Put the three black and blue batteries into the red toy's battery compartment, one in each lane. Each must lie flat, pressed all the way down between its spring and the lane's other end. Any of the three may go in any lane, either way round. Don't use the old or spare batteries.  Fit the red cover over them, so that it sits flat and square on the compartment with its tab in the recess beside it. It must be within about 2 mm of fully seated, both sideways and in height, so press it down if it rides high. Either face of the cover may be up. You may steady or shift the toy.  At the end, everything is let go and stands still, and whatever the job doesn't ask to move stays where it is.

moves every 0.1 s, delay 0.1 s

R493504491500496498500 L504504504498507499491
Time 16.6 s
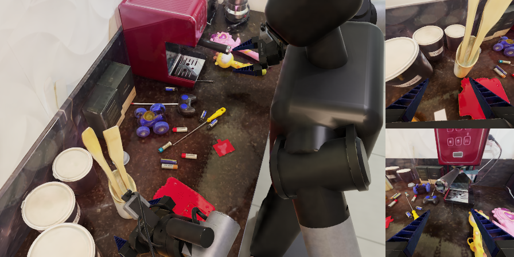C554 R539704470403525507507499600104e658644445 L463706328432557546558502582103e567680271

R486508481500492496500 L508508508495514497491
R478511468499488493493 L508510507494516496486
R473515460497486490493 L508510508494517496490
R467517451493485486482 L508510507494516496486
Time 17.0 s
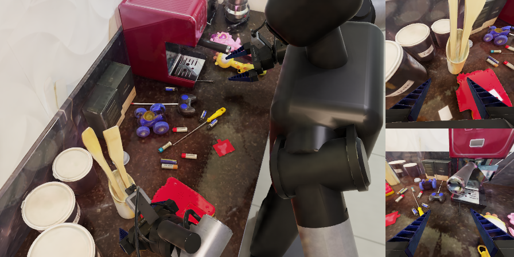C554 R533708461406534495495501600099e652644458 L467709332445563555573505568089e562675267

R465519447490485483485 L508510508495516497490
R470516450487490479477 L508510508495516497485
R476514458486496475484 L508510508494516496490
R483509466490501475485 L508509508494517496486
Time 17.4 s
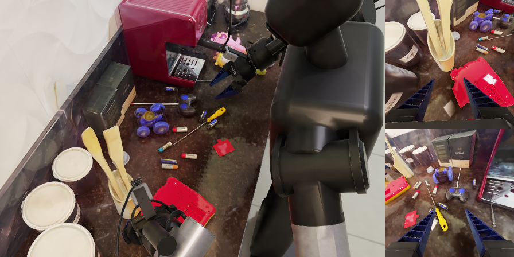C554 R520716442421556474484522596072e627643485 L471713336463570561588506547071e553670263

R488508474493505473492e434510519 L508509508495517497490
R493504479497508473500e439526509 L507509508495516497485
R494502484502509475500 L508509508494516496490
R495500490507511479500 L508509509494516496486
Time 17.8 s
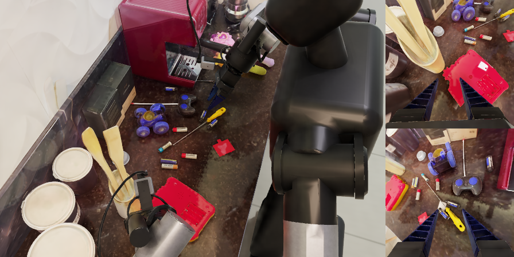C554 R517721433446580475506533594061e599649493 L475717339482577562597504523053e542666263

R497500494511512480500 L508509509494516497490
R499500495513510483500 L506507507496513497490
R498500498514509486500 L504505505497510498494
R500501499511507490500 L501503502498505499500
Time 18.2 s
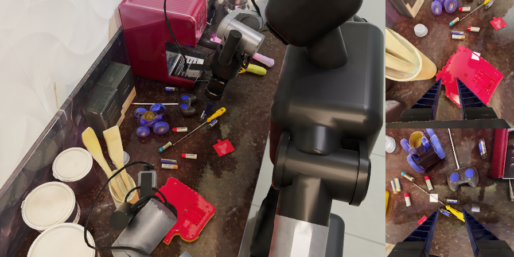C554 R517721431472596500532509594061e570660486 L478720342500582558600500501037e531665265

R499500500509505493500e465488487
R501501501505503496500e480486495
R498500501
hold
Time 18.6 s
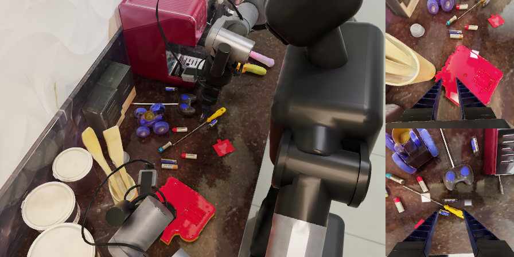C554 R516721431477597509536500593061e558659481 L478720343500582557600500500037e530664266

hold
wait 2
R497509500 L500505500
R494518499 L501510500
R496520500 L500512501
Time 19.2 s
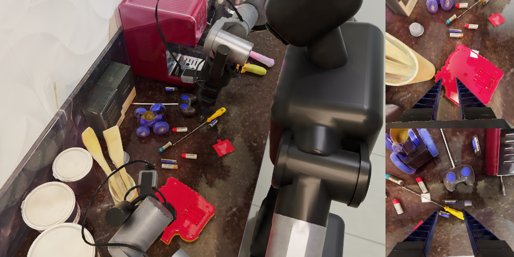C554 R515724431477597509537500593061e558659481 L478722342501582557600500499037e530665266

R497518501e498494501 L500513500
R497516502e497491503 L500510501
R497513505 L501506501
R498507503501500500475 L500505500
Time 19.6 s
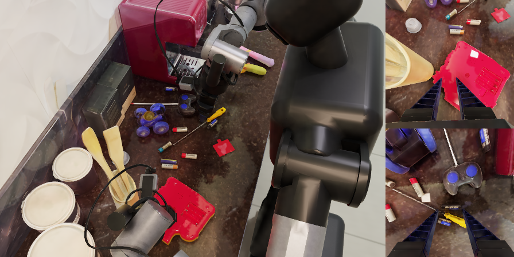C554 R514731431478597508537500593061e558659481 L478726343501582557600500499037e530667267

R499502501500500500475 L500505500
R499500500500500500487 L501505499
R500500500500500500487e498495501 L502505498
R500500500500500500487e498495501 L502505498
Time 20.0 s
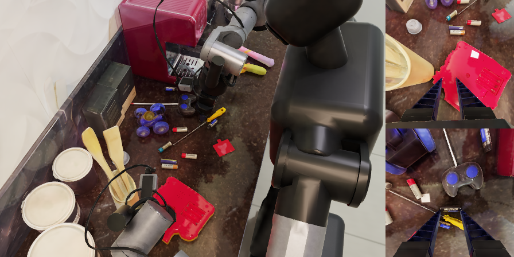C554 R513732431477597509537500593050e558659481 L478726343500582558600501499036e530667267

L502505498
L502505498
L502505498
L502505498
L502505498
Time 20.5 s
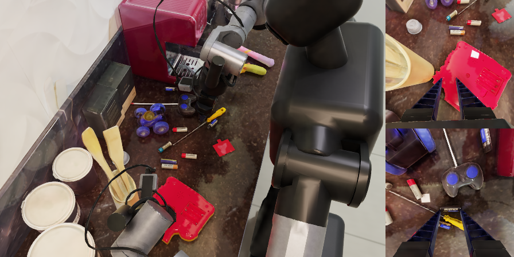C554 R513732431478597509537500593050e558658481 L478726343500582558600501499036e530667267

L502505498
L502505498
R500495500 L502505498
R501490500 L502505498
R498482493501493502490 L502505498
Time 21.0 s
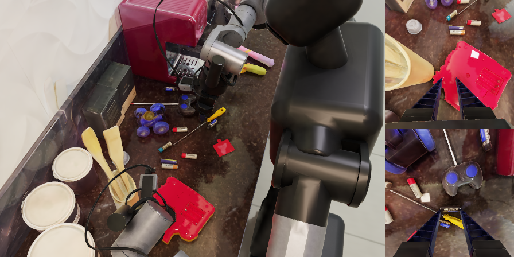C554 R514730431478597509537500593050e556657481 L478726343500582558600501499036e530667267

R497478485502486502490 L502505498
R495477469501480504490e477485489 L502505498
R493477458500477506490e473485485 L502505498
R493482446498474507490 L502505498
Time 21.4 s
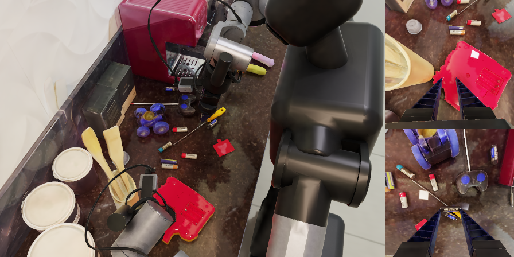C554 R513722422473596505515499599050e551653478 L478726343500582558600501499036e530667267

R492487438495474507490 L502505498
R491491435494475508490 L502505498
R490494435494476509490 L502505498
R491497435494477509490 L502505498
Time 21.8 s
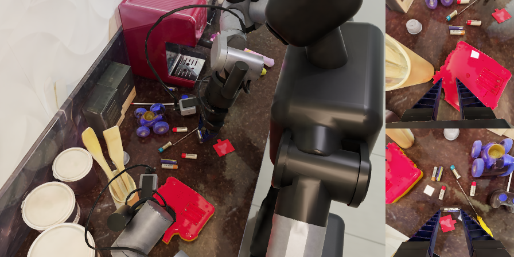C554 R509718396464592486477506597050e541653468 L478726343500582558600501499036e530667267

R491498436495479509490 L502505498
R491500436495479510490 L502505498
R491501436495479510490 L502505498
R492504438495480510490e493516467 L502505498
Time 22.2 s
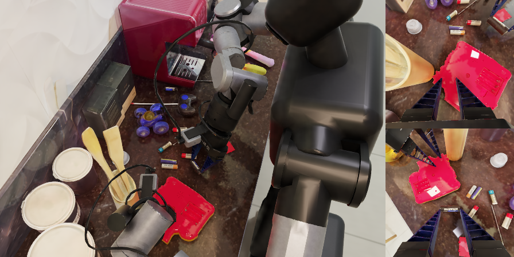C554 R506717368460585466445508583050e534657455 L478726343500582558600501499036e530667267

R490504439495481511490e495517468 L502505498
R493507449496485509490 L502505498
R493507458498487509490 L502505498
R495507471499491506490 L502505498
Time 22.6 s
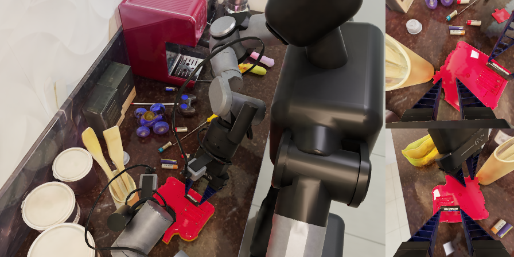C554 R503719343460576449423502564050e531662442 L478726343500582558600501499036e530667267

R496506480500494503490 L502505498
R496503490500497502490 L502505498
R498500497 L502505498
L502505498
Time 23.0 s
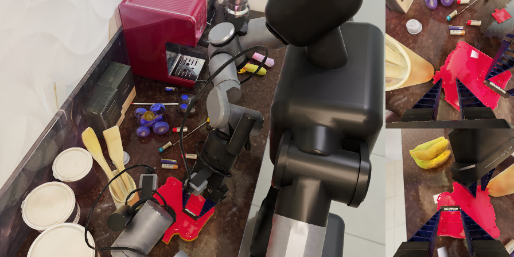C554 R502721338461575446420500560050e530663438 L478726343500582558600501499036e530667267

L502505498
L502505498
L502505498
L502505498
L502505498
L502505498
R499506499 L502505498
R499511498500501500490 L502505498
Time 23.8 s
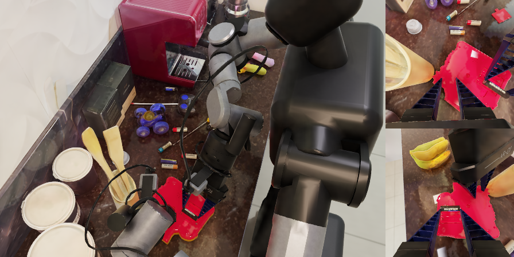C554 R501721338460574446420500560050e531663438 L478726343500582558600501499036e530667267

R501512498 L502505498
R501509498 L502505498
R501505499500500500514 L502505498
R501502499500500500508 L502505498
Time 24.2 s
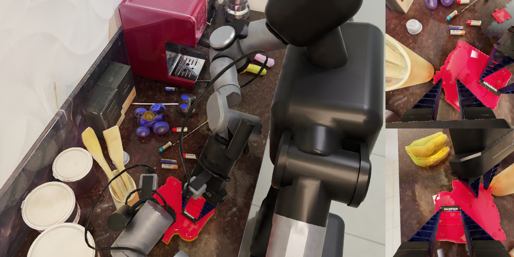C554 R501725337459574447420500560053e531665437 L478726343500582558600501499036e530667267

L502505498
L502505498
L502505498
L502505498
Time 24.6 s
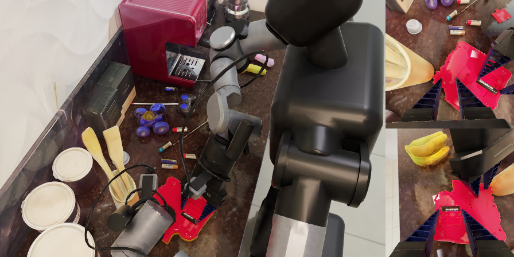C554 R501725337460574447420500560057e531665437 L478726343500582558600501499036e530667267

L502505498
R500500500500500500485 L502505498
R500500500500500500485 L502505498
R500500500500500500492 L502505498
L502505498
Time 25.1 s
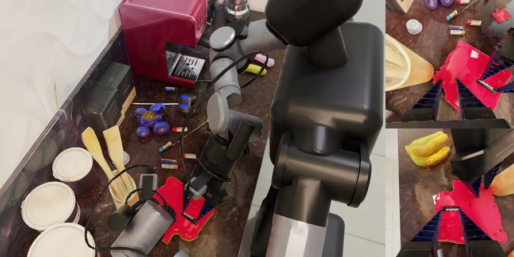C554 R501725337460574447420500560043e531665437 L478726343500582558600501499036e530667267

L502505498
L502505498
R500496500 L502505498
R500493500 L502505498
R501492498 L502505498
R503494496e495491496 L502505498
R503496496e495492496 L502505498
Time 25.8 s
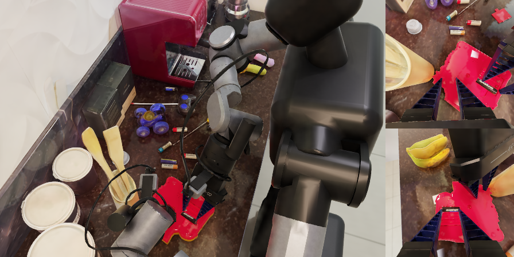C554 R501723336459574447421500561043e531664437 L478726343500582558600501499036e530667267

R502499499 L502505498
R502500500 L502505498
L502505498
L502505498
L502505498
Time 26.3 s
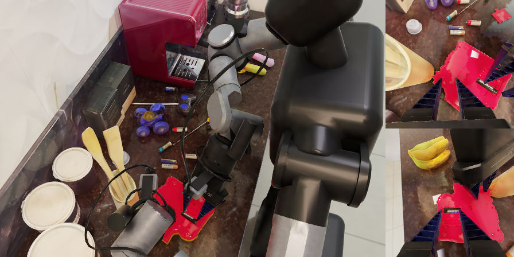C554 R501723336459574447420500560043e530663436 L478726343500582558600501499036e530667267

L502505498
L502505498
L502505498
L502505498
R500503501500500500480 L502505498
R500507501500500500480 L502505498
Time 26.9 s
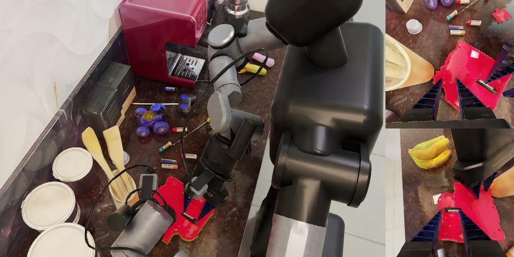C554 R502723336460574446420500560038e530663436 L478726343500582558600501499036e530667267

R500509502500500500490 L502505498
R499508502 L502505498
R499508503 L502505498
R499510503 L502505498
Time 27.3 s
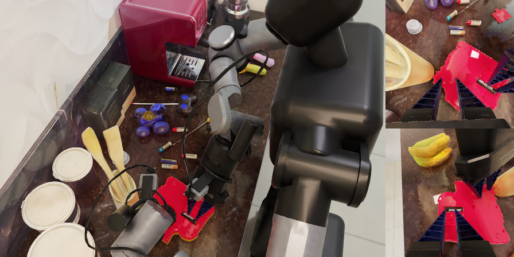C554 R502725336460574446420501560023e531664437 L478726343500582558600501499036e530667267

R499511503 L502505498
R498508501e499499499 L502505498
R499506501e499498498 L502505498
R499506503 L503505498
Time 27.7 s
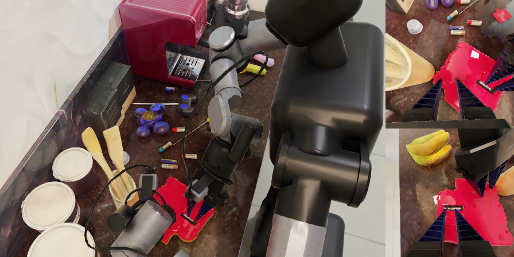C554 R502727336460573445420500560023e531664437 L477726343500582558600501499036e530667267

R500505503 L503505498
R500505503 L503505498
R500505503 L503505498
R500505503 L503505498
R500505503 L503505498
R500505503 L503505498
R500496502 L503505498
R500487500 L503505498
R501481502497501495500 L503505498
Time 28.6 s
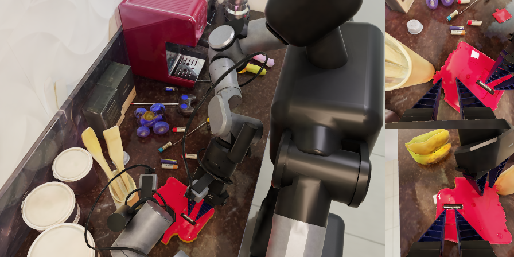C554 R502725336460575447420500560023e530663438 L477726343500582558600501499036e530667267

R502483507493502490500 L503505498
R502484524493511486506 L503505498
R508483537495518483506 L503505498
R512486548499523482516 L503505498
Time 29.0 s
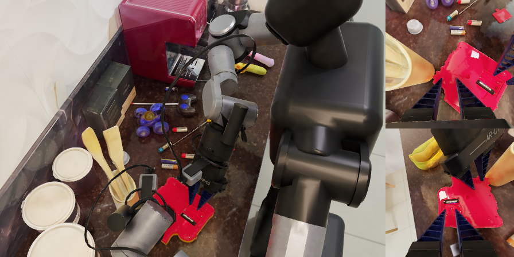C554 R504720344467577445429518568027e531660445 L477726343500581558600501499036e530667267

R513489554502526482513 L503505498
R514492557504527485519 L503505498
R514494558506528487514e512502522 L503505498
R516497558508529488513e512504518 L503505498
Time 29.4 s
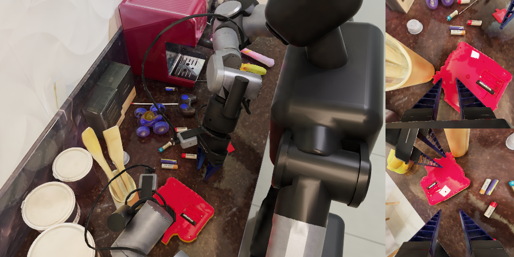C554 R511716371469588465474528592053e536658458 L477726343500581558600501499036e530667267

R515499558508530490507 L503505498
R514501559509530492500 L503505498
R514503559510530492500 L503505498
R514505556509530494500e507485518 L503505498
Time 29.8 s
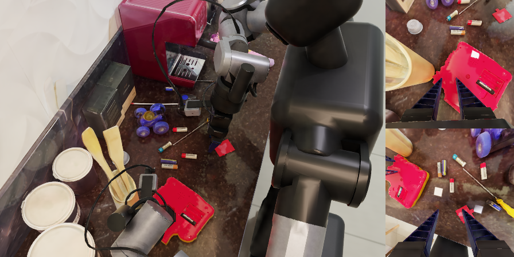C554 R518716396472596492522515596059e540657465 L477726343500581558600501499036e530667267

R513506555509530496500e507482519 L503505498
R511508547509525497500 L503505498
R509510538508522498500 L503505498
R507511526505516499500 L503505498
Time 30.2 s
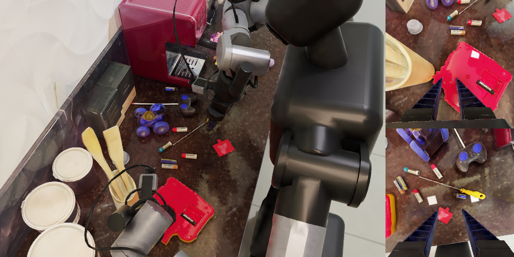C554 R523719414477597512555503583059e543653471 L477726343500581558600501499036e530667267

R503510518503512500500e501486507 L503505498
R501506509501506500500e498484505 L503505498
R499501504 L503505498
L503505498
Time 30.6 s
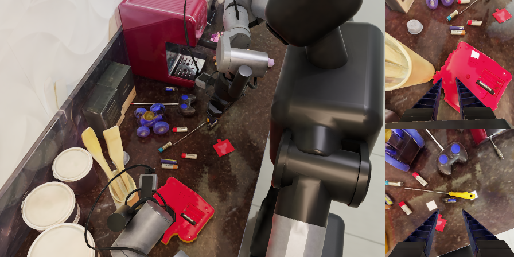C554 R524722420479596518566500575059e544651473 L477726343500581558600501499036e530667267

L503505498
L503505498
L503505498
L503505498
L503505498
R497509502 L503505498
R495517504 L503505498
R495519505e500496501 L503505498
R496517504e497493500 L503505498
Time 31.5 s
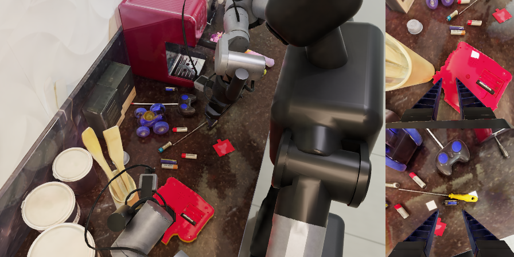C554 R523727421480596518566500575059e545652474 L477726343500581558600501499036e530667267

R494513504 L503505498
R496512503 L503505498
R498507501500501501477 L503505498
R499503500500500501477 L503505498
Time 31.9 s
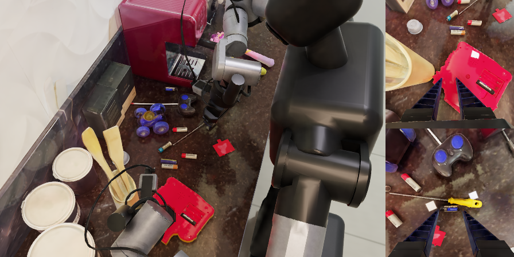C554 R522732422480596518567500575054e545651474 L477726343500581558600501499036e530667267

R499501499500500500488e497497498 L503505498
R500500499500500500488e497496498 L503505498
R500500499500500500488 L503505498
L503505498
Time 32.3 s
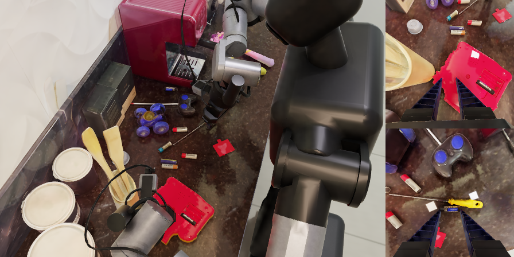C554 R521732422479596518567500574049e544650474 L477726343500581558600501499036e530667267

L503505498
L503505498
L503505498
L503505498
L503505498
L503505498
L503505498
R501495500 L503505498
R501490499 L503505498
R498484495501493501490 L503505498
R496481491502486501490 L503505498
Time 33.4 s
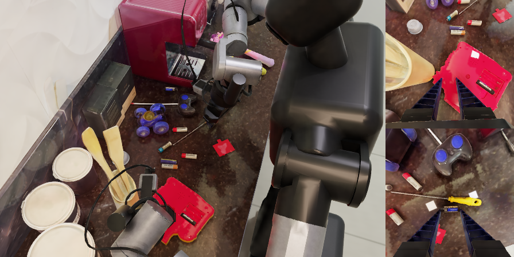C554 R522730422480596518565500576049e543648473 L477726343500581558600501499036e530667267

R494479478502478501490e483478486 L503505498
R491477468501472502490e480476482 L503505498
R488480456498468504490 L503505498
R487483446496466505490 L503505498
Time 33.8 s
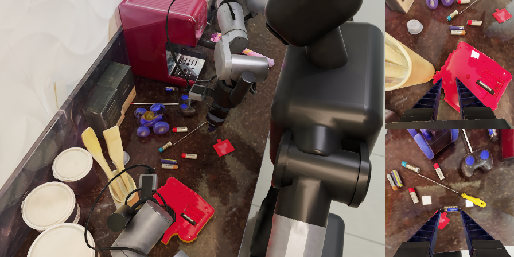C554 R519721408472596508528500596049e536642466 L477726343500581558600501499036e530667267

R485488441495467507490 L503505498
R483491441495470508490 L503505498
R484495442496471507490 L503505498
R484497442495472508490e491511476 L503505498
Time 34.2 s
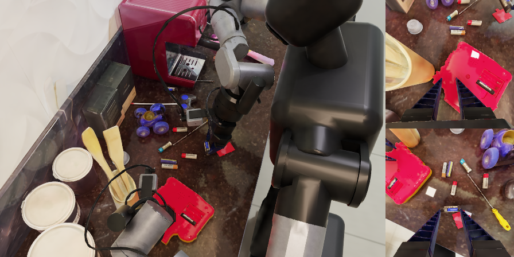C554 R514718386465593488485507599049e530641457 L477726343500581558600501499036e530667267

R484499442495473509490e493515476 L503505498
R485500441495474509490 L503505498
R484502444496475510490 L503505498
R484504447498476510490 L503505498
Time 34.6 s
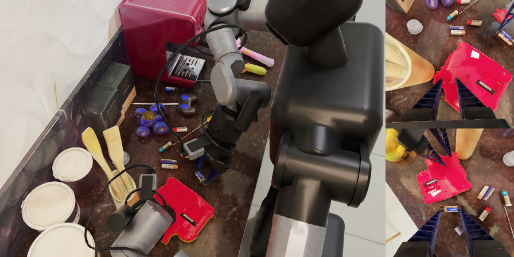C554 R509718360463586466445509583049e527645446 L477726343500581558600501499036e530667267

R486505457499481509490 L503505498
R487504465499485508490e498509480 L503505498
R491505476500490506490e499508484 L503505498
R493505483501495503490 L503505498
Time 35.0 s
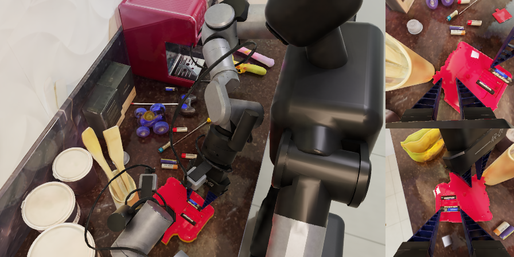C554 R504720343464581454423502564049e525647436 L477726343500581558600501499036e530667267

R495502492501497502490 L503505498
R497500499 L503505498
R498500502 L503505498
R498499501 L503505498
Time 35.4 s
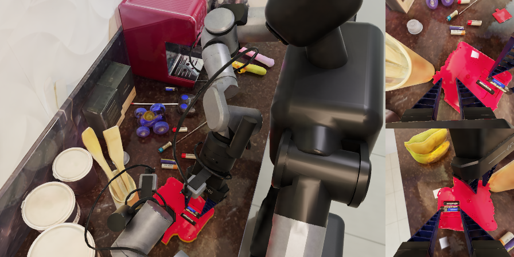C554 R503721339464581453421500561049e525648433 L477726343500581558600501499036e530667267

R498499501 L503505498
R498499501 L503505498
R498499501 L503505498
L503505498
L503505498
R499505500 L503505498
R498510500500502500490 L503505498
R499512500 L503505498
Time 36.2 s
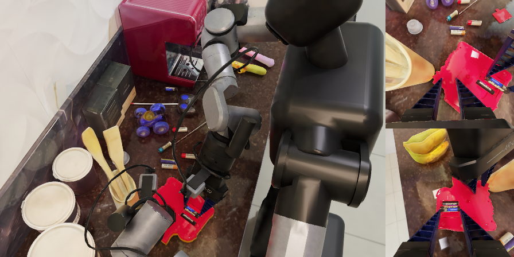C554 R503722339464581453421500562049e525648433 L477726343500581558600501499036e530667267

R501510500 L503505498
R500506500501500500514 L503505498
R500503500500500500509 L503505498
L503505498
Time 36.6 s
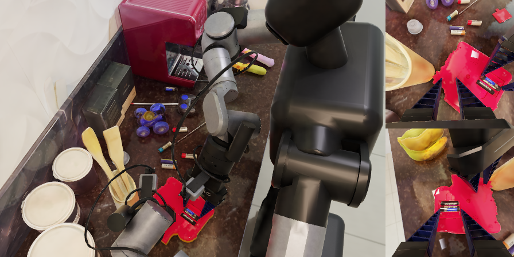C554 R502725339463581454422500562059e525650433 L477726343500581558600501499036e530667267

L503505498
L503505498
L503505498
R501500500500500500484 L503505498
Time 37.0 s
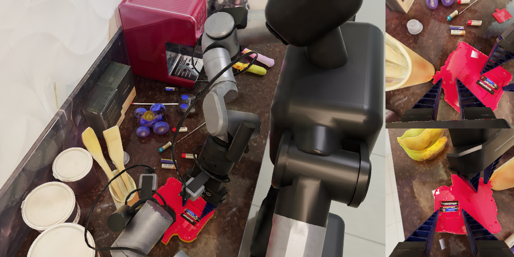C554 R502725340463581454422500563058e525650433 L477726343500581558600501499036e530667267

R501500500500500500484 L503505498
R500500500500500500492 L503505498
L503505498
L503505498
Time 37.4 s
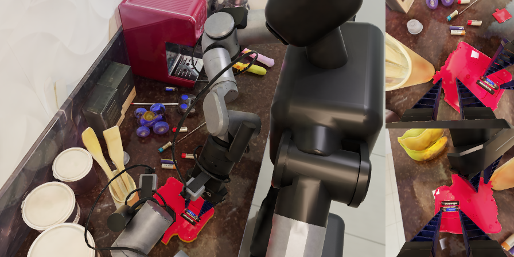C554 R503725340463581454422500562043e525650433 L477726343500581558600501499036e530667267

L503505498
R500497500 L503505498
R500493500 L503505498
R498492500 L503505498
R497494501 L503505498
R498497501 L503505498
L503505498
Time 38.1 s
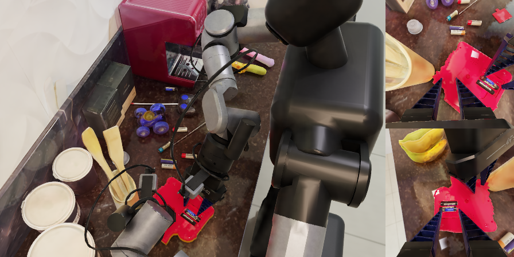C554 R502723340463581454422500562043e525649433 L477726343500581558600501499036e530667267

L503505498
L503505498
L503505498
L503505498
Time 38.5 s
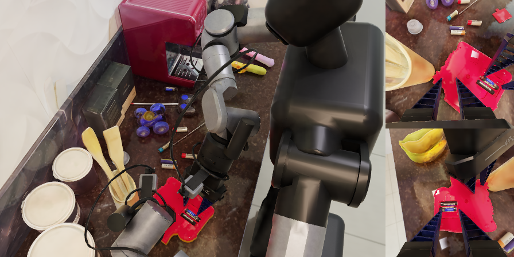C554 R502723340463581454422500563043e525649433 L477726343500581558600501499036e530667267

L503505498
L503505498
R500503500501499500480 L503505498
R500506500501499500480 L503505498
R502508500500500500489 L503505498
R503509501 L503505498
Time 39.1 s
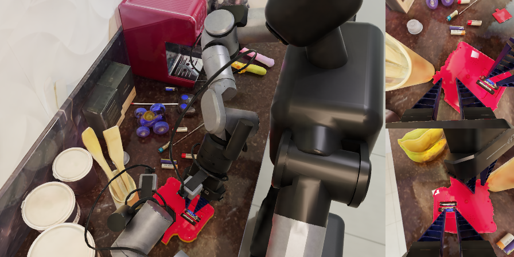C554 R501724340463581454422500562023e525649433 L477726343500581558600501499036e530667267

R502509500 L503505498
R503510501 L503505498
R503510501 L503505498
R501508500 L503505498
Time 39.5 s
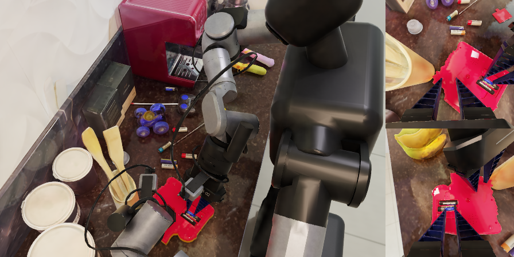C554 R502727340464581454422500562022e525651433 L477726343500581558600501499036e530667267

R501507500 L503505498
R501506501 L504505498
R500503501 L502503498
R501503501 L502503498
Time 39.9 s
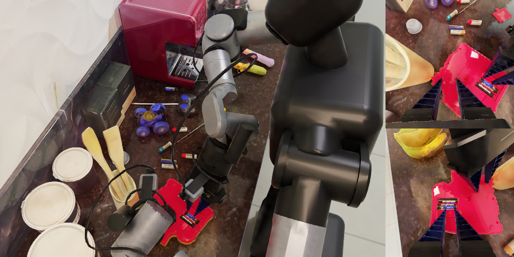C554 R502728340464581454422500562022e525651433 L477726343500582558600501499036e530667267

R500503501 L502503498
R500503501 L502503498
R500503501 L502503498
R501503501 L502503498
R500495501 L502503498
R500487500 L502503498
R499481506499505499500 L502503498
R498481515497510498500 L502503498
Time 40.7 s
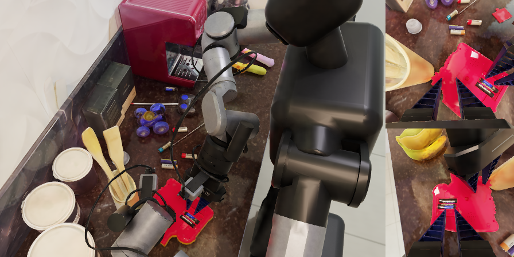C554 R502725341463581455423501564022e525650434 L477726343500582558600501499036e530667267

R496482530499518497506 L502503498
R495483540501524496506 L502503498
R494486549503530496516 L502503498
R492489557505535495514 L502503498
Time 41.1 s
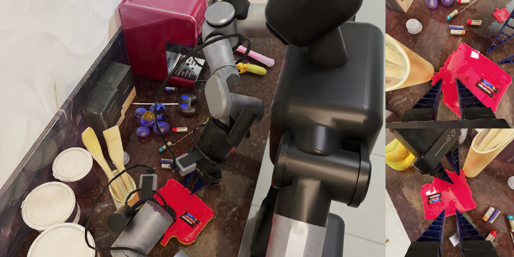C554 R499717358453584472453503588034e525647440 L477726343500582558600501499036e530667267

R491491560506536496520 L502503498
R489492560507537498514 L502503498
R490495561508537500513 L502503498
R488497562509537501507 L502503498
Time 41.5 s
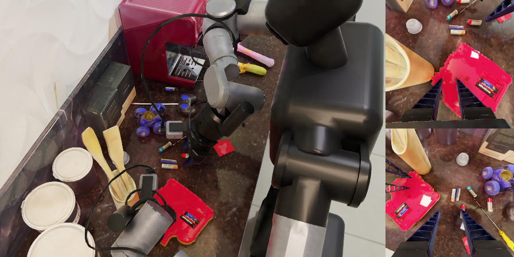C554 R495714385451587508507495600057e526645442 L477726343500582558600501499036e530667267

R489499562509537501500 L502503498
R489500562508537502500e499490502 L502503498
R490502563508538504500e499489504 L502503498
R488501565510537506500 L502503498
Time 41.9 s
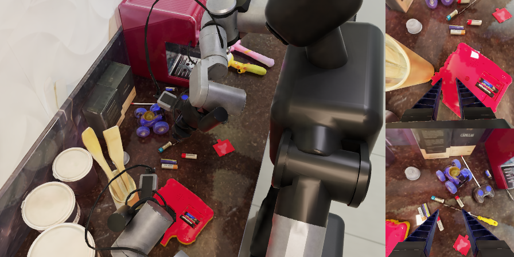C554 R491714411463582543560486579059e526643443 L477726343500582558600501499036e530667267

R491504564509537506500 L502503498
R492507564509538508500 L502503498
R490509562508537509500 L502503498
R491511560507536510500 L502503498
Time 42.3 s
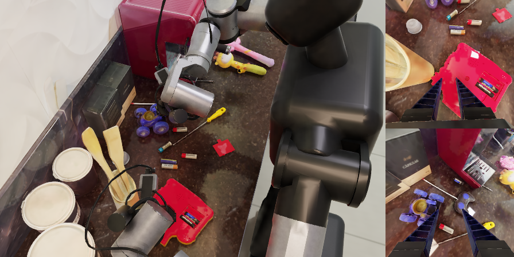C554 R487716437486573567593488533059e526643444 L477726343500582558600501499036e530667267

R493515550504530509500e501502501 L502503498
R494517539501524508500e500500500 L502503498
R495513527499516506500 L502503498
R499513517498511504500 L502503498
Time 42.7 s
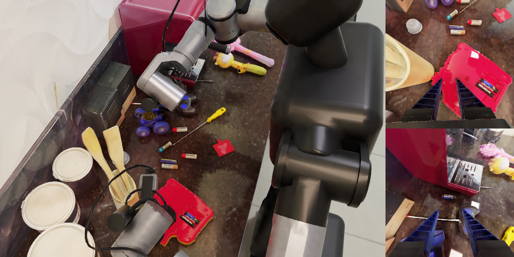C554 R484722453503571571600499498059e526644445 L477726343500582558600501499036e530667267

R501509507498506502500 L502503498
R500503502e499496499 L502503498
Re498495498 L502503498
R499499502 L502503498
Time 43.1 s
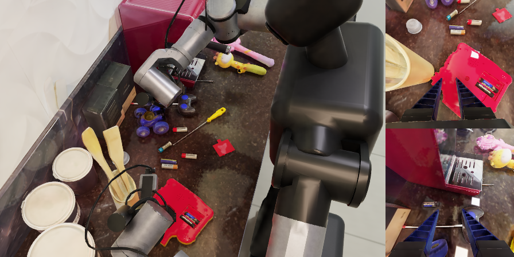C554 R484724455505572569600500492059e526645446 L477726343500582558600501499036e530667267

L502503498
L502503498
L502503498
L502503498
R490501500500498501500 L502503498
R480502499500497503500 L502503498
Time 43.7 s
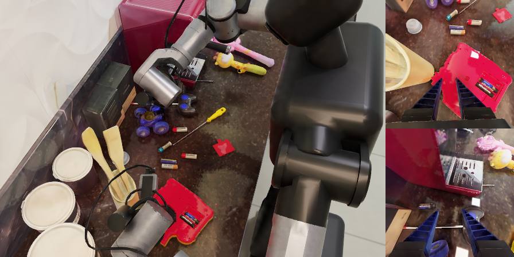C554 R483725455504572569600500494059e526644444 L477726343500582558600501499036e530667267

R472501499500496505500 L502503498
R470501499499496505500 L502503498
R472500499499497504500 L502503498
R474500500500497504500 L502503498
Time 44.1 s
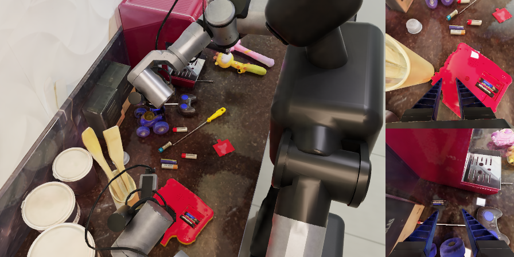C554 R471726454496573568600506499059e525646440 L477726343500582558600501499036e530667267

R481500500500498503500 L502503498
R489499501500499502500 L502503498
R495499501 L502503498
R498499500 L502503498
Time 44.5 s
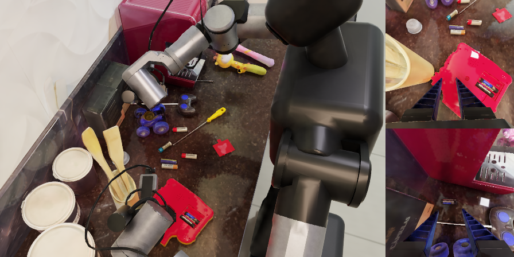C554 R466726454493574567600509501059e525647436 L477726343500582558600501499036e530667267

R498499500 L502503498
R498499501 L502503498
L502503498
L502503498
L502503498
L502503498
R499504504 L502503498
R499509508 L502503498
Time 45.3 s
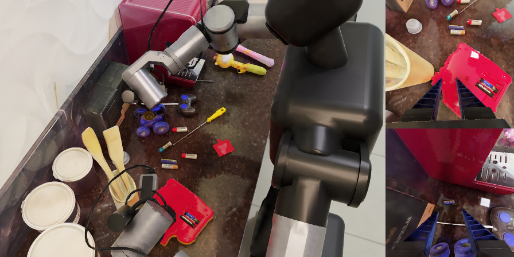C554 R466726455492573567600510501059e525647436 L477726343500582558600501499036e530667267

R501511509 L502503498
R501510508 L502503498
R500509507 L502503498
R500508506 L502503498
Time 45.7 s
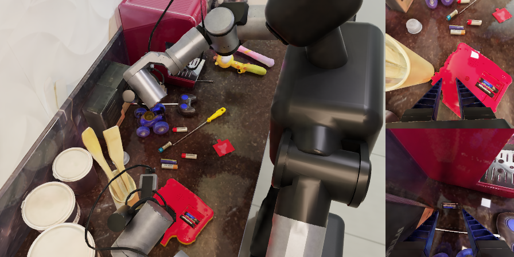C554 R465730458492573568600510501059e525649437 L477726343500582558600501499036e530667267

R500507506 L502503498
R500507506 L502503498
R501504503500500500477 L502503498
R501502501499500500477 L502503498
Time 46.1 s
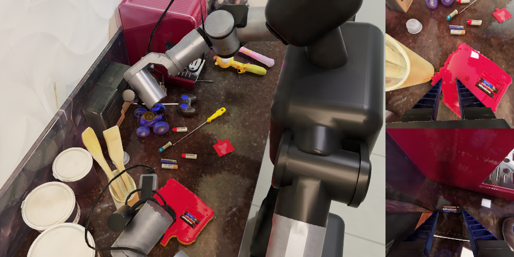C554 R465732460492573568600510502050e526650437 L477726343500582558600501499036e530667267

R501501501499500500487 L502503498
R501501500500500500487 L502503498
R501501499500500500487 L502503498
L502503498
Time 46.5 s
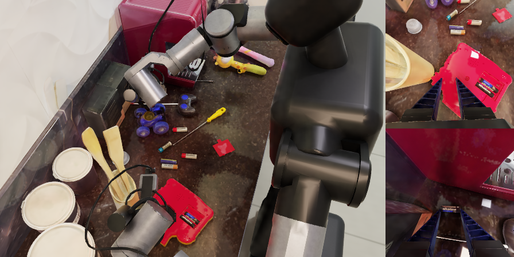C554 R465732460491573567599510502050e526650438 L477726343500582558600501499036e530667267

L502503498
L502503498
L502503498
L502503498
L502503498
L502503498
L502503498
R503496498 L502503498
R506491496 L502503498
R501482491502494499490 L502503498
R497477487504488499490 L502503498
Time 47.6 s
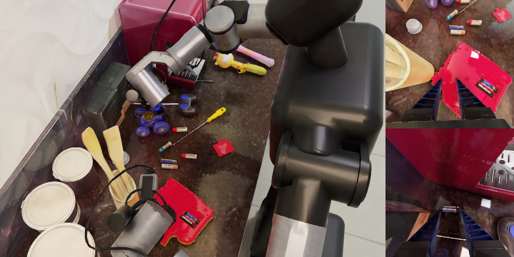C554 R467729459490573568600509504050e526647441 L477726343500582558600501499036e530667267

R496471477505480499490 L502503498
R497466469505474499490 L502503498
R500467453502467499490 L502503498
R503470443500462498490 L502503498
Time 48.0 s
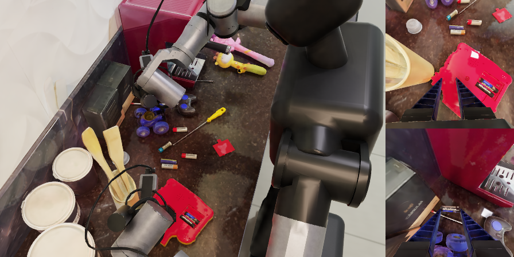C554 R466719449471570566594506534050e526639446 L477726343500582558600501499036e530667267

R508477438499461497490 L502503498
R511481437498463497490 L502503498
R516487438499465497490 L502503498
R517490439500467497490e500496500 L502503498
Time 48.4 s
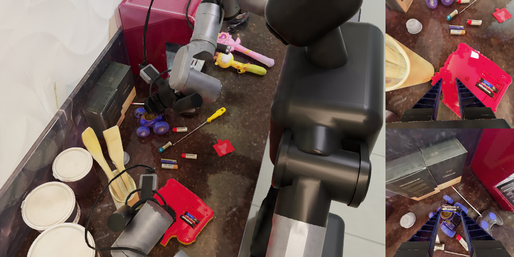C554 R470711424445573541563503578050e527629450 L477726343500582558600501499036e530667267

R520496439501467496490e499502496 L502503498
R522501438501467496490 L502503498
R523503438501467496490 L502503498
R523503440502467496490 L502503498
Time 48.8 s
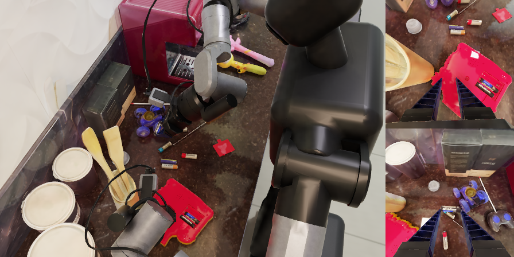C554 R479710398437576512518499598050e527628449 L477726343500582558600501499036e530667267

R524505442502467497490 L502503498
R525507442501467497490e496509488 L502503498
R526509443501467497490e496512488 L502503498
R526509442500468497490 L502503498
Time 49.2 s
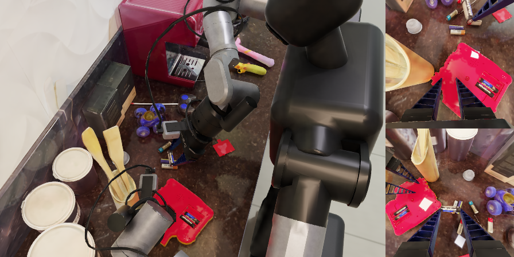C554 R491714370444580480463497593050e525630442 L477726343500582558600501499036e530667267

R524509444500470496490 L502503498
R524511448500471495490 L502503498
R519510457499477496490 L502503498
R515509466499482496490e498510486 L502503498
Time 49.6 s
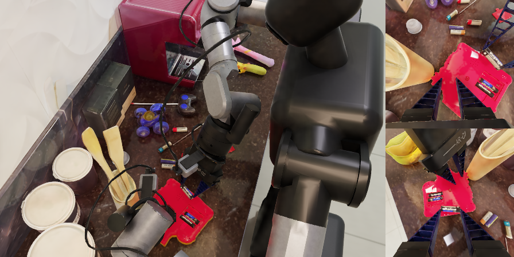C554 R501718350461583460430501571050e524632436 L477726343500582558600501499036e530667267

R510507476499487496490e499510491 L502503498
R507505482498493496490 L502503498
R503502491499497499490 L502503498
R500500497 L502503498
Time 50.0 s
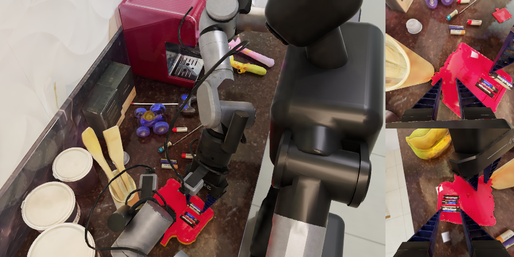C554 R505721341472584453419506558050e523635432 L477726343500582558600501499036e530667267

L502503498
L502503498
L502503498
L502503498
L502503498
L502503498
R500505500 L502503498
R500511500 L502503498
R501512500 L502503498
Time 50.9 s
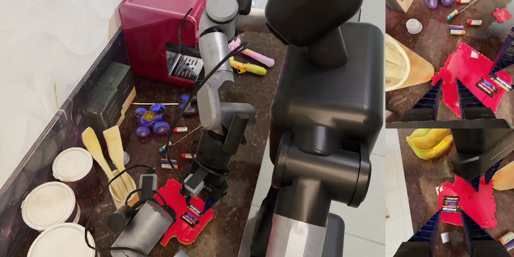C554 R505723340472584453419505558050e523636432 L477726343500582558600501499036e530667267

R500510500 L502503498
R500505500500500499514 L502503498
R501502500500500499508 L502503498
L502503498
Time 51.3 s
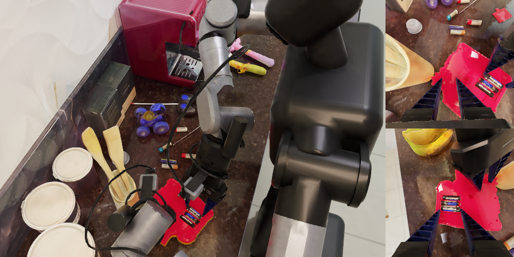C554 R505725340472584453418505558056e523638431 L477726343500582558600501499036e530667267

L502503498
L502503498
L502503498
L502503498
R501500500500500500485 L502503498
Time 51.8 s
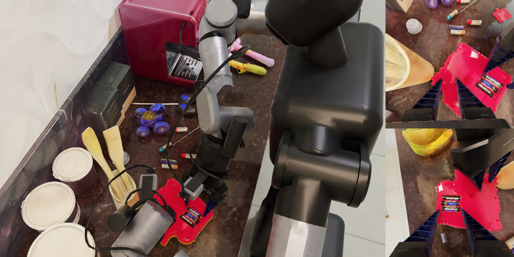C554 R505725340472584453419505558057e523638431 L477726343500582558600501499036e530667267

R500500500500500500485 L502503498
R500500500500500500492 L502503498
L502503498
L502503498
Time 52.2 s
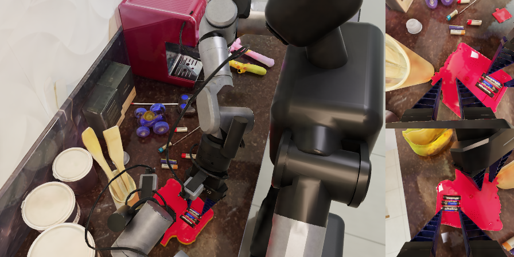C554 R505725340472584453419506558043e523638431 L477726343500582558600501499036e530667267

L502503498
R500497500 L502503498
R500493500 L502503498
R501492498 L502503498
R501493496 L502503498
R501496497 L502503498
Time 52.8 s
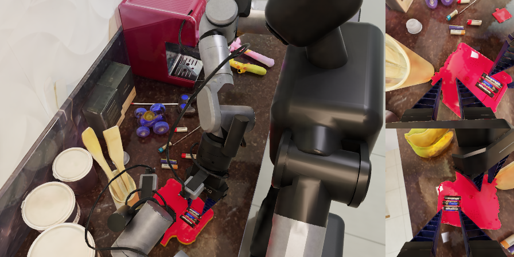C554 R505723340472584453419506558042e523637431 L477726343500582558600501499036e530667267

R501498499 L502503498
L502503498
L502503498
L502503498
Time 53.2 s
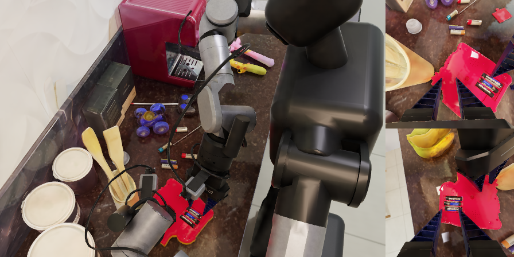C554 R506723339472584453419506558042e523636430 L477726343500582558600501499036e530667267

L502503498
L502503498
L502503498
L502503498
L502503498
R499503500501504502480 L502503498
R499506500503507504480 L502503498
R503508499503503503490 L502503498
R502508500502501502500 L502503498
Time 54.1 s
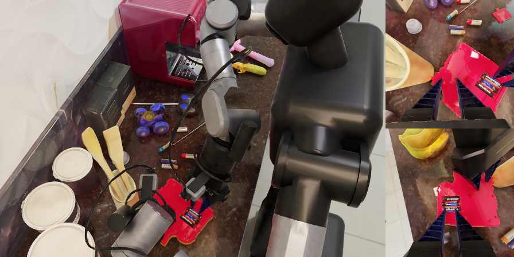C554 R505724340467584457423502563023e523637428 L477726343500582558600501499036e530667267

R500508501 L502503498
R501510501 L502503498
R501511501 L502503498
R500509500 L502503498
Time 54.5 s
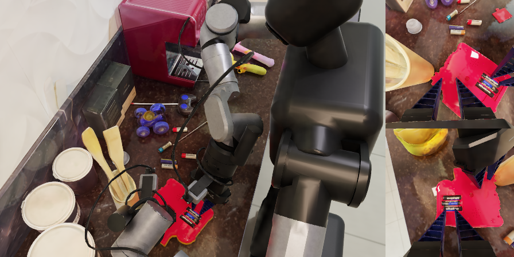C554 R505727340465584458423500564023e523639427 L477726343500582558600501499036e530667267

R500506500 L502503498
R500506501e501507502 L503503498
R501505501e501507501 L503503498
R501505501 L503503499
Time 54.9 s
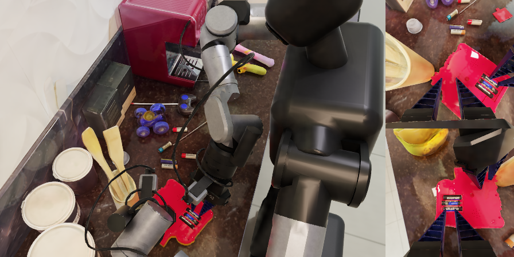C554 R505727339465584458423500564023e523640427 L477726343500582558600501499036e531667267

R501505502 L503503499
R501505502 L503503499
R501505502 L503503499
R501505502 L503503499
R500496501 L503503499
R499487500 L503503499
R496480506500499499500 L503503499
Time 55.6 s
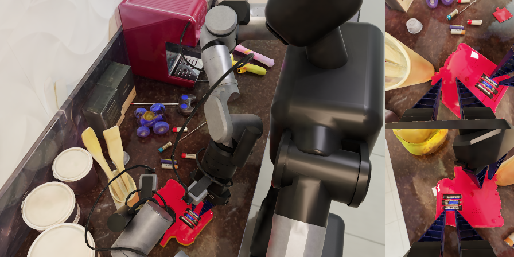C554 R505726339465584458423500564023e523640428 L477726343500582558600501499036e531667267

R495480514499497498500 L503503499
R491479526501495498506 L503503499
R489478535502493497506 L503503499
R485476544502492497516e509481544 L501495499
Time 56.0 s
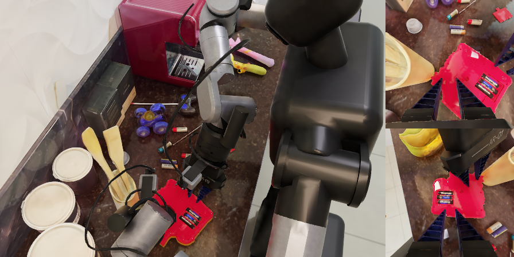C554 R503717348471586458419502559027e524632437 L477726343500582558600501499036e530667267

R483475551503491498513e513484547 L500488500
R483477553503491498519 L502488503498497497500
R482478554503491498514 L507491505497494493500
R480479555502492498513 L517494511494493490506
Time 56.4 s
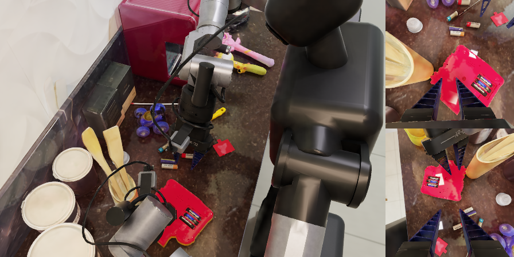C554 R496706373482589458410502544053e531625457 L480723343503584555600493505036e527666268

R480480555501492499507 L523493518491492489506
R480481556500491500500e520507532 L532493530488494490514
R480481556500491500500e519510527 L537493538486496490511
R481482554499493500500 L540494545487498493517
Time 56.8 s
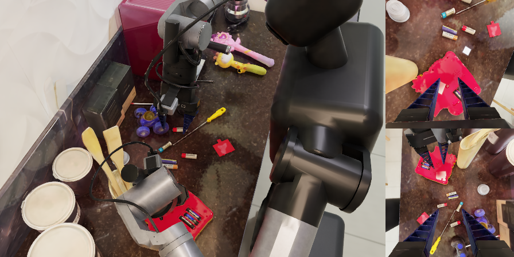C554 R488698397489590458404502529059e539624470 L493722353513591539595478520051e517666276

R481482553498493501500 L538495547488498496512
R483486545498494501500 L539496548488499498511e459503556
R486489538498496501500 L538497548488498499506e460498565
R491492527498497501500 L536499546488498502500
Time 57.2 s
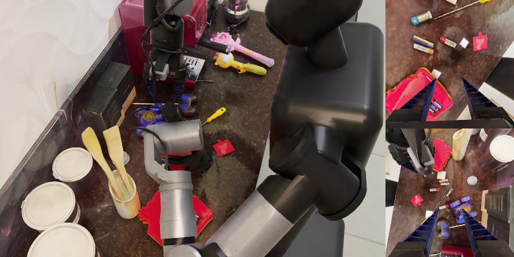C554 R483692414492589455402501519059e544625475 L507721370516596524593478529066e503669295

R492494520499498501500 L535500546489498504500
R496498509e500508501 L533501543490497505500
R499500502e500509501 L530502540491495506500e493485572
L524503534493496506500e496479559
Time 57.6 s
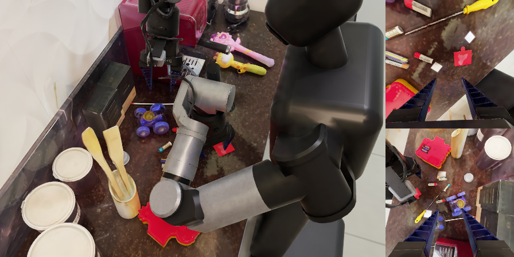C554 R481689421492588453401500516059e545627477 L524722390508599507591490540067e497670329

L517504527494497507500
R499502501 L513505519496497505500
R499502501 L509504514497498503500e501485524
L504502507e497485512
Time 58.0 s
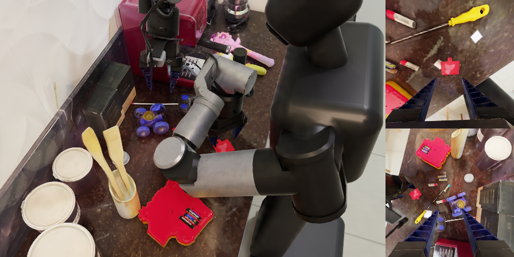C554 R480690421492588453401500516059e545627477 L530723398501600501590499544067e498666345

L500500503
hold
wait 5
L500508500
L499517500
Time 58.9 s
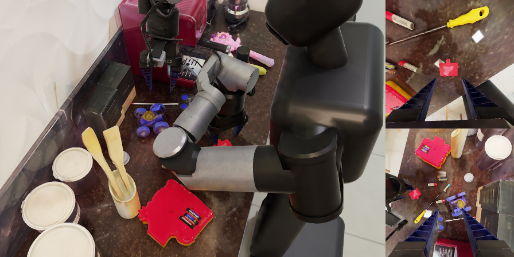C554 R480690421492588454401500516059e545628477 L530724399500600500590500544067e497662348

L499519498e496495496
L499517498e494489498
L497512498
L498510498
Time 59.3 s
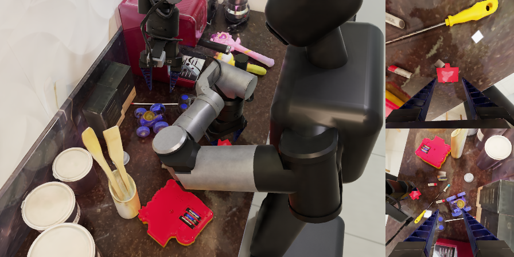C554 R480690421492588454401500516059e545628477 L530731400501600500590499544067e496661347

L499507499e496490500
L500506499e495487501
L496503499500499501479
L498501498500499501479
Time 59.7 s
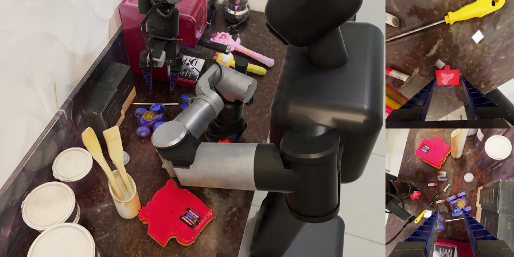C554 R480690421492588454401500516059e545628477 L530734399501600500590499544063e495658347

L499500499500500501488
L499500499500500500491
L499501499500500500491
L500501499500500500491
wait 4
L500496500
L500491500
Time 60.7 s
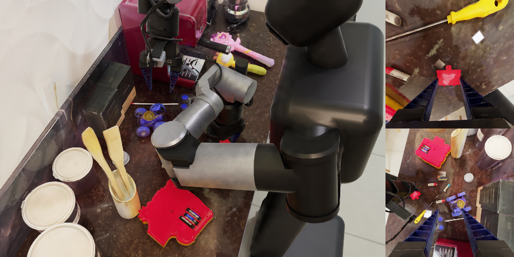C554 R480690421492588454401500516059e545628477 L530734399500600500589500545056e495658347

L498486496502493499490
L496484491503485497490e489488481
L493482479503476495490e486488464
L489479472504469495490
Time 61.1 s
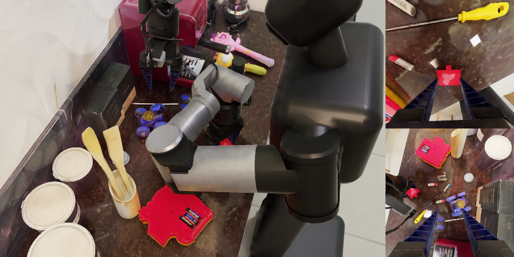C554 R480690421492588454401500516059e545628477 L528727394504600504577495564056e492655337

L486482460503464495490
L483484452501460495490
L480489447499458496490
L478493447499458497490
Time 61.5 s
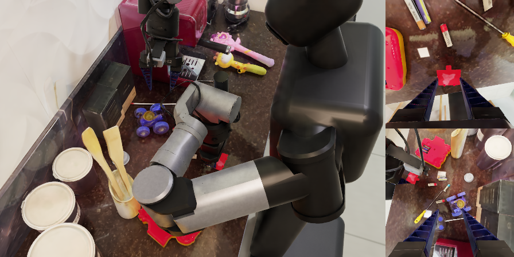C554 R480690421492588454401500516059e545628477 L521721378507599508534490593056e490651314

L478497447497458499490
L477499447496458500490
L478501450496459500490
L478504452495459500490e529484457
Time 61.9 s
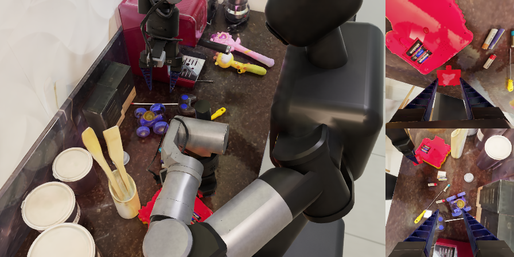C554 R480690421492588454401500516059e545628477 L510721353503600506463495593056e499643285

L481506462496466501490e524489470
L484507469496472501490
L489507479497480501490
L491507487498486501490
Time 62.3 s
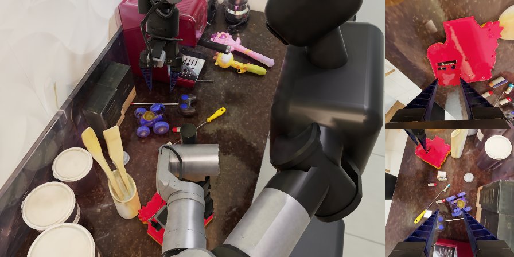C554 R480690421492588454401500516059e545628477 L504723340500600501430499571056e506638274

L496504494499493500490
L498501498
hold
hold
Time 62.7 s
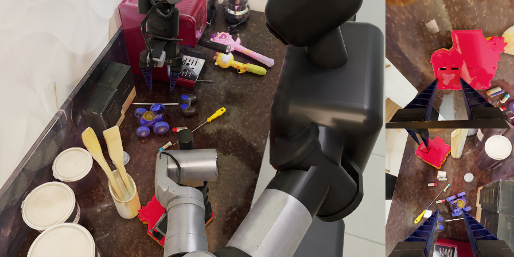C554 R480690421492588454401500516059e545628477 L502725338500600500424500565056e508638273

L500500500
L500501501500499500490
L499503501
L500504500
L500504500
L500503501
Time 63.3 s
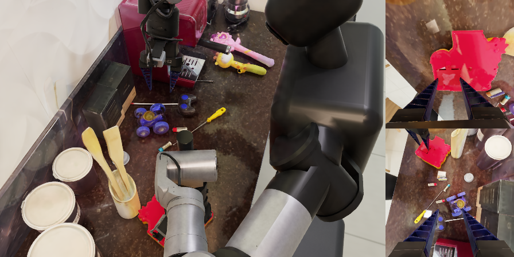C554 R480690421492588454401500516059e545628477 L502726338500600500423500564056e508638273

L500502500
L500502500
hold
hold
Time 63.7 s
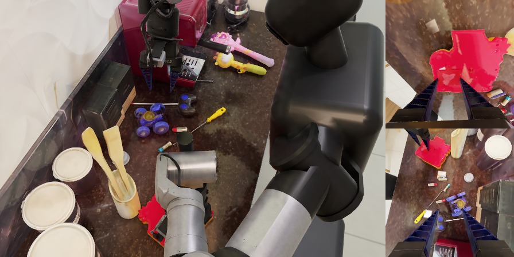C554 R480690421492588454401500516059e545628477 L502726338500600500423500564056e508639273

hold
hold
L500500500500500500514
L500500500500500500510
L500500500500500500506
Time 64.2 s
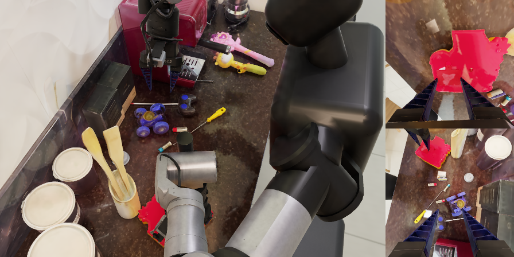C554 R480690421492588454401500516059e545628477 L502727338500600500423500564062e508639273

hold
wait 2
L500497500
L500494501
L499492501
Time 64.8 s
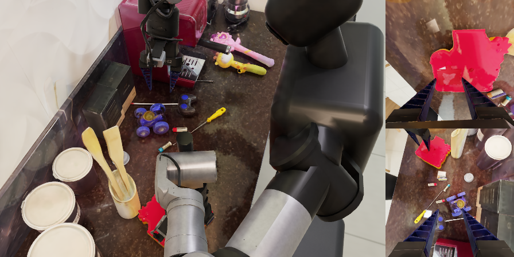C554 R480690421492588454401500516059e545628477 L502726338500600500423500564065e508639273

L499493501
L500496500
L500498500
hold
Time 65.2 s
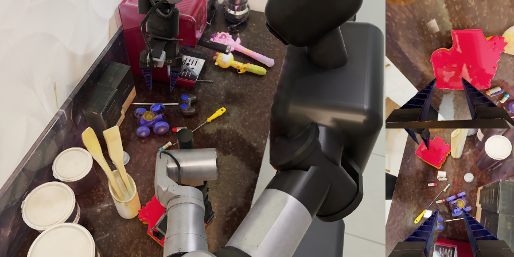C554 R480690421492588454401500516059e545628477 L503724338500600500423500564065e507638273

hold
hold
L499501500500499501465
L499503500500499500465
L501505500500500499478
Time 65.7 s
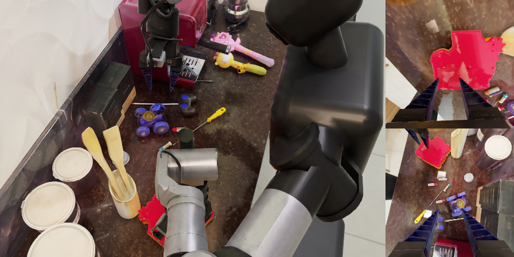C554 R480690421492588454401500516059e545628477 L502724338499600500423499564044e507638273

L501506501500500499495
L501505500
L501505500
L501505500
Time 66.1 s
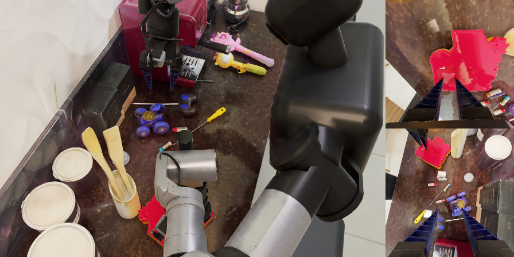C554 R480690421492588454401500516059e545628477 L502726338500600500423500563031e507639273

L501505500
L501504500
L501503500
L501502500
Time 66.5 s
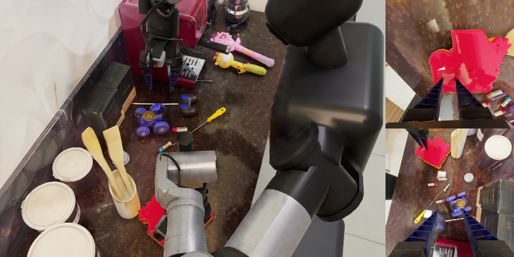C554 R480690421492588454401500516059e545628477 L502727338500600500423500563031e507639273

L501502500
L501502500
L501502500
L501502500
L501502500
L500495500
L500488500
L498479500500500501520
L499475501500500501520
L499473501500500501532
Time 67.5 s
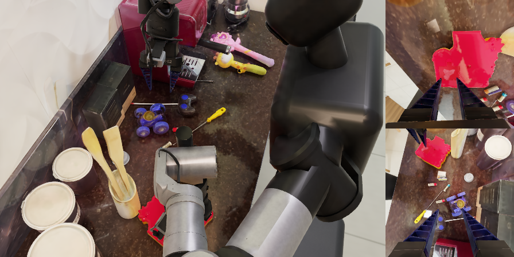C554 R480690421492588454401500516059e545628477 L502721338501600500422501563044e508636273

L498473501500500501522
L498479501500500501520
L498485500501501501511
L499493500501501500506
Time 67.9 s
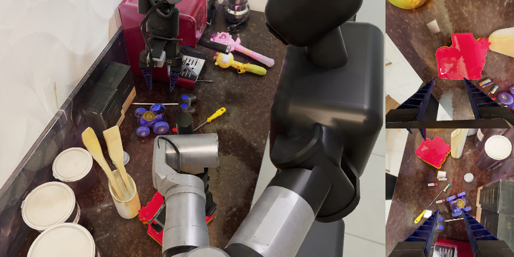C554 R480690421492588454401500516059e545628477 L502711338500600500422500563076e508630272

L499498501
hold
hold
hold
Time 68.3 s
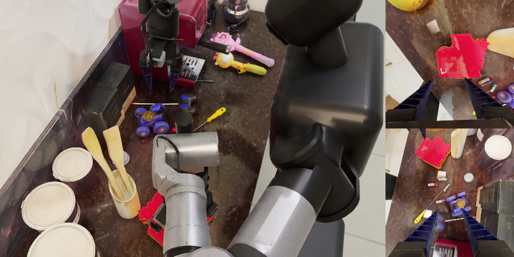C554 R480690421492588454401500516059e545628477 L502710338500600500423500563080e509629272

hold
hold
hold
hold
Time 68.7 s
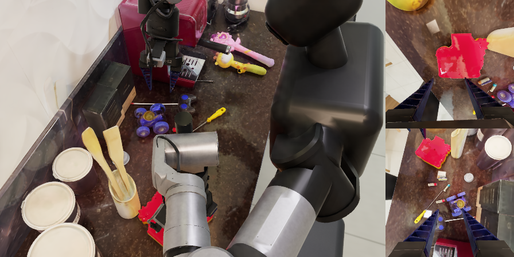C554 R480690421492588454401500516059e545628477 L502710338500600500423500564080e509629272

hold
hold
hold
hold
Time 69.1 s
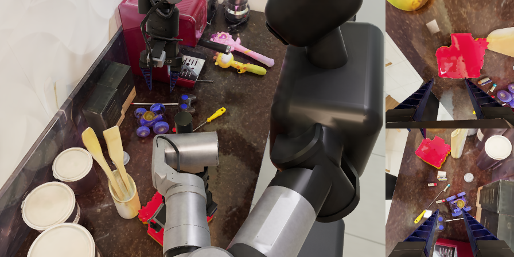C554 R480690421492588454401500516059e545628477 L502710338500600500423500564080e509629272

hold
hold
hold
hold
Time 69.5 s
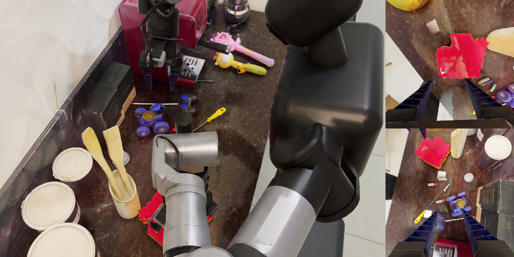C554 R480690421492588454401500516059e545628477 L502710338500600500423500564080e509629272

done
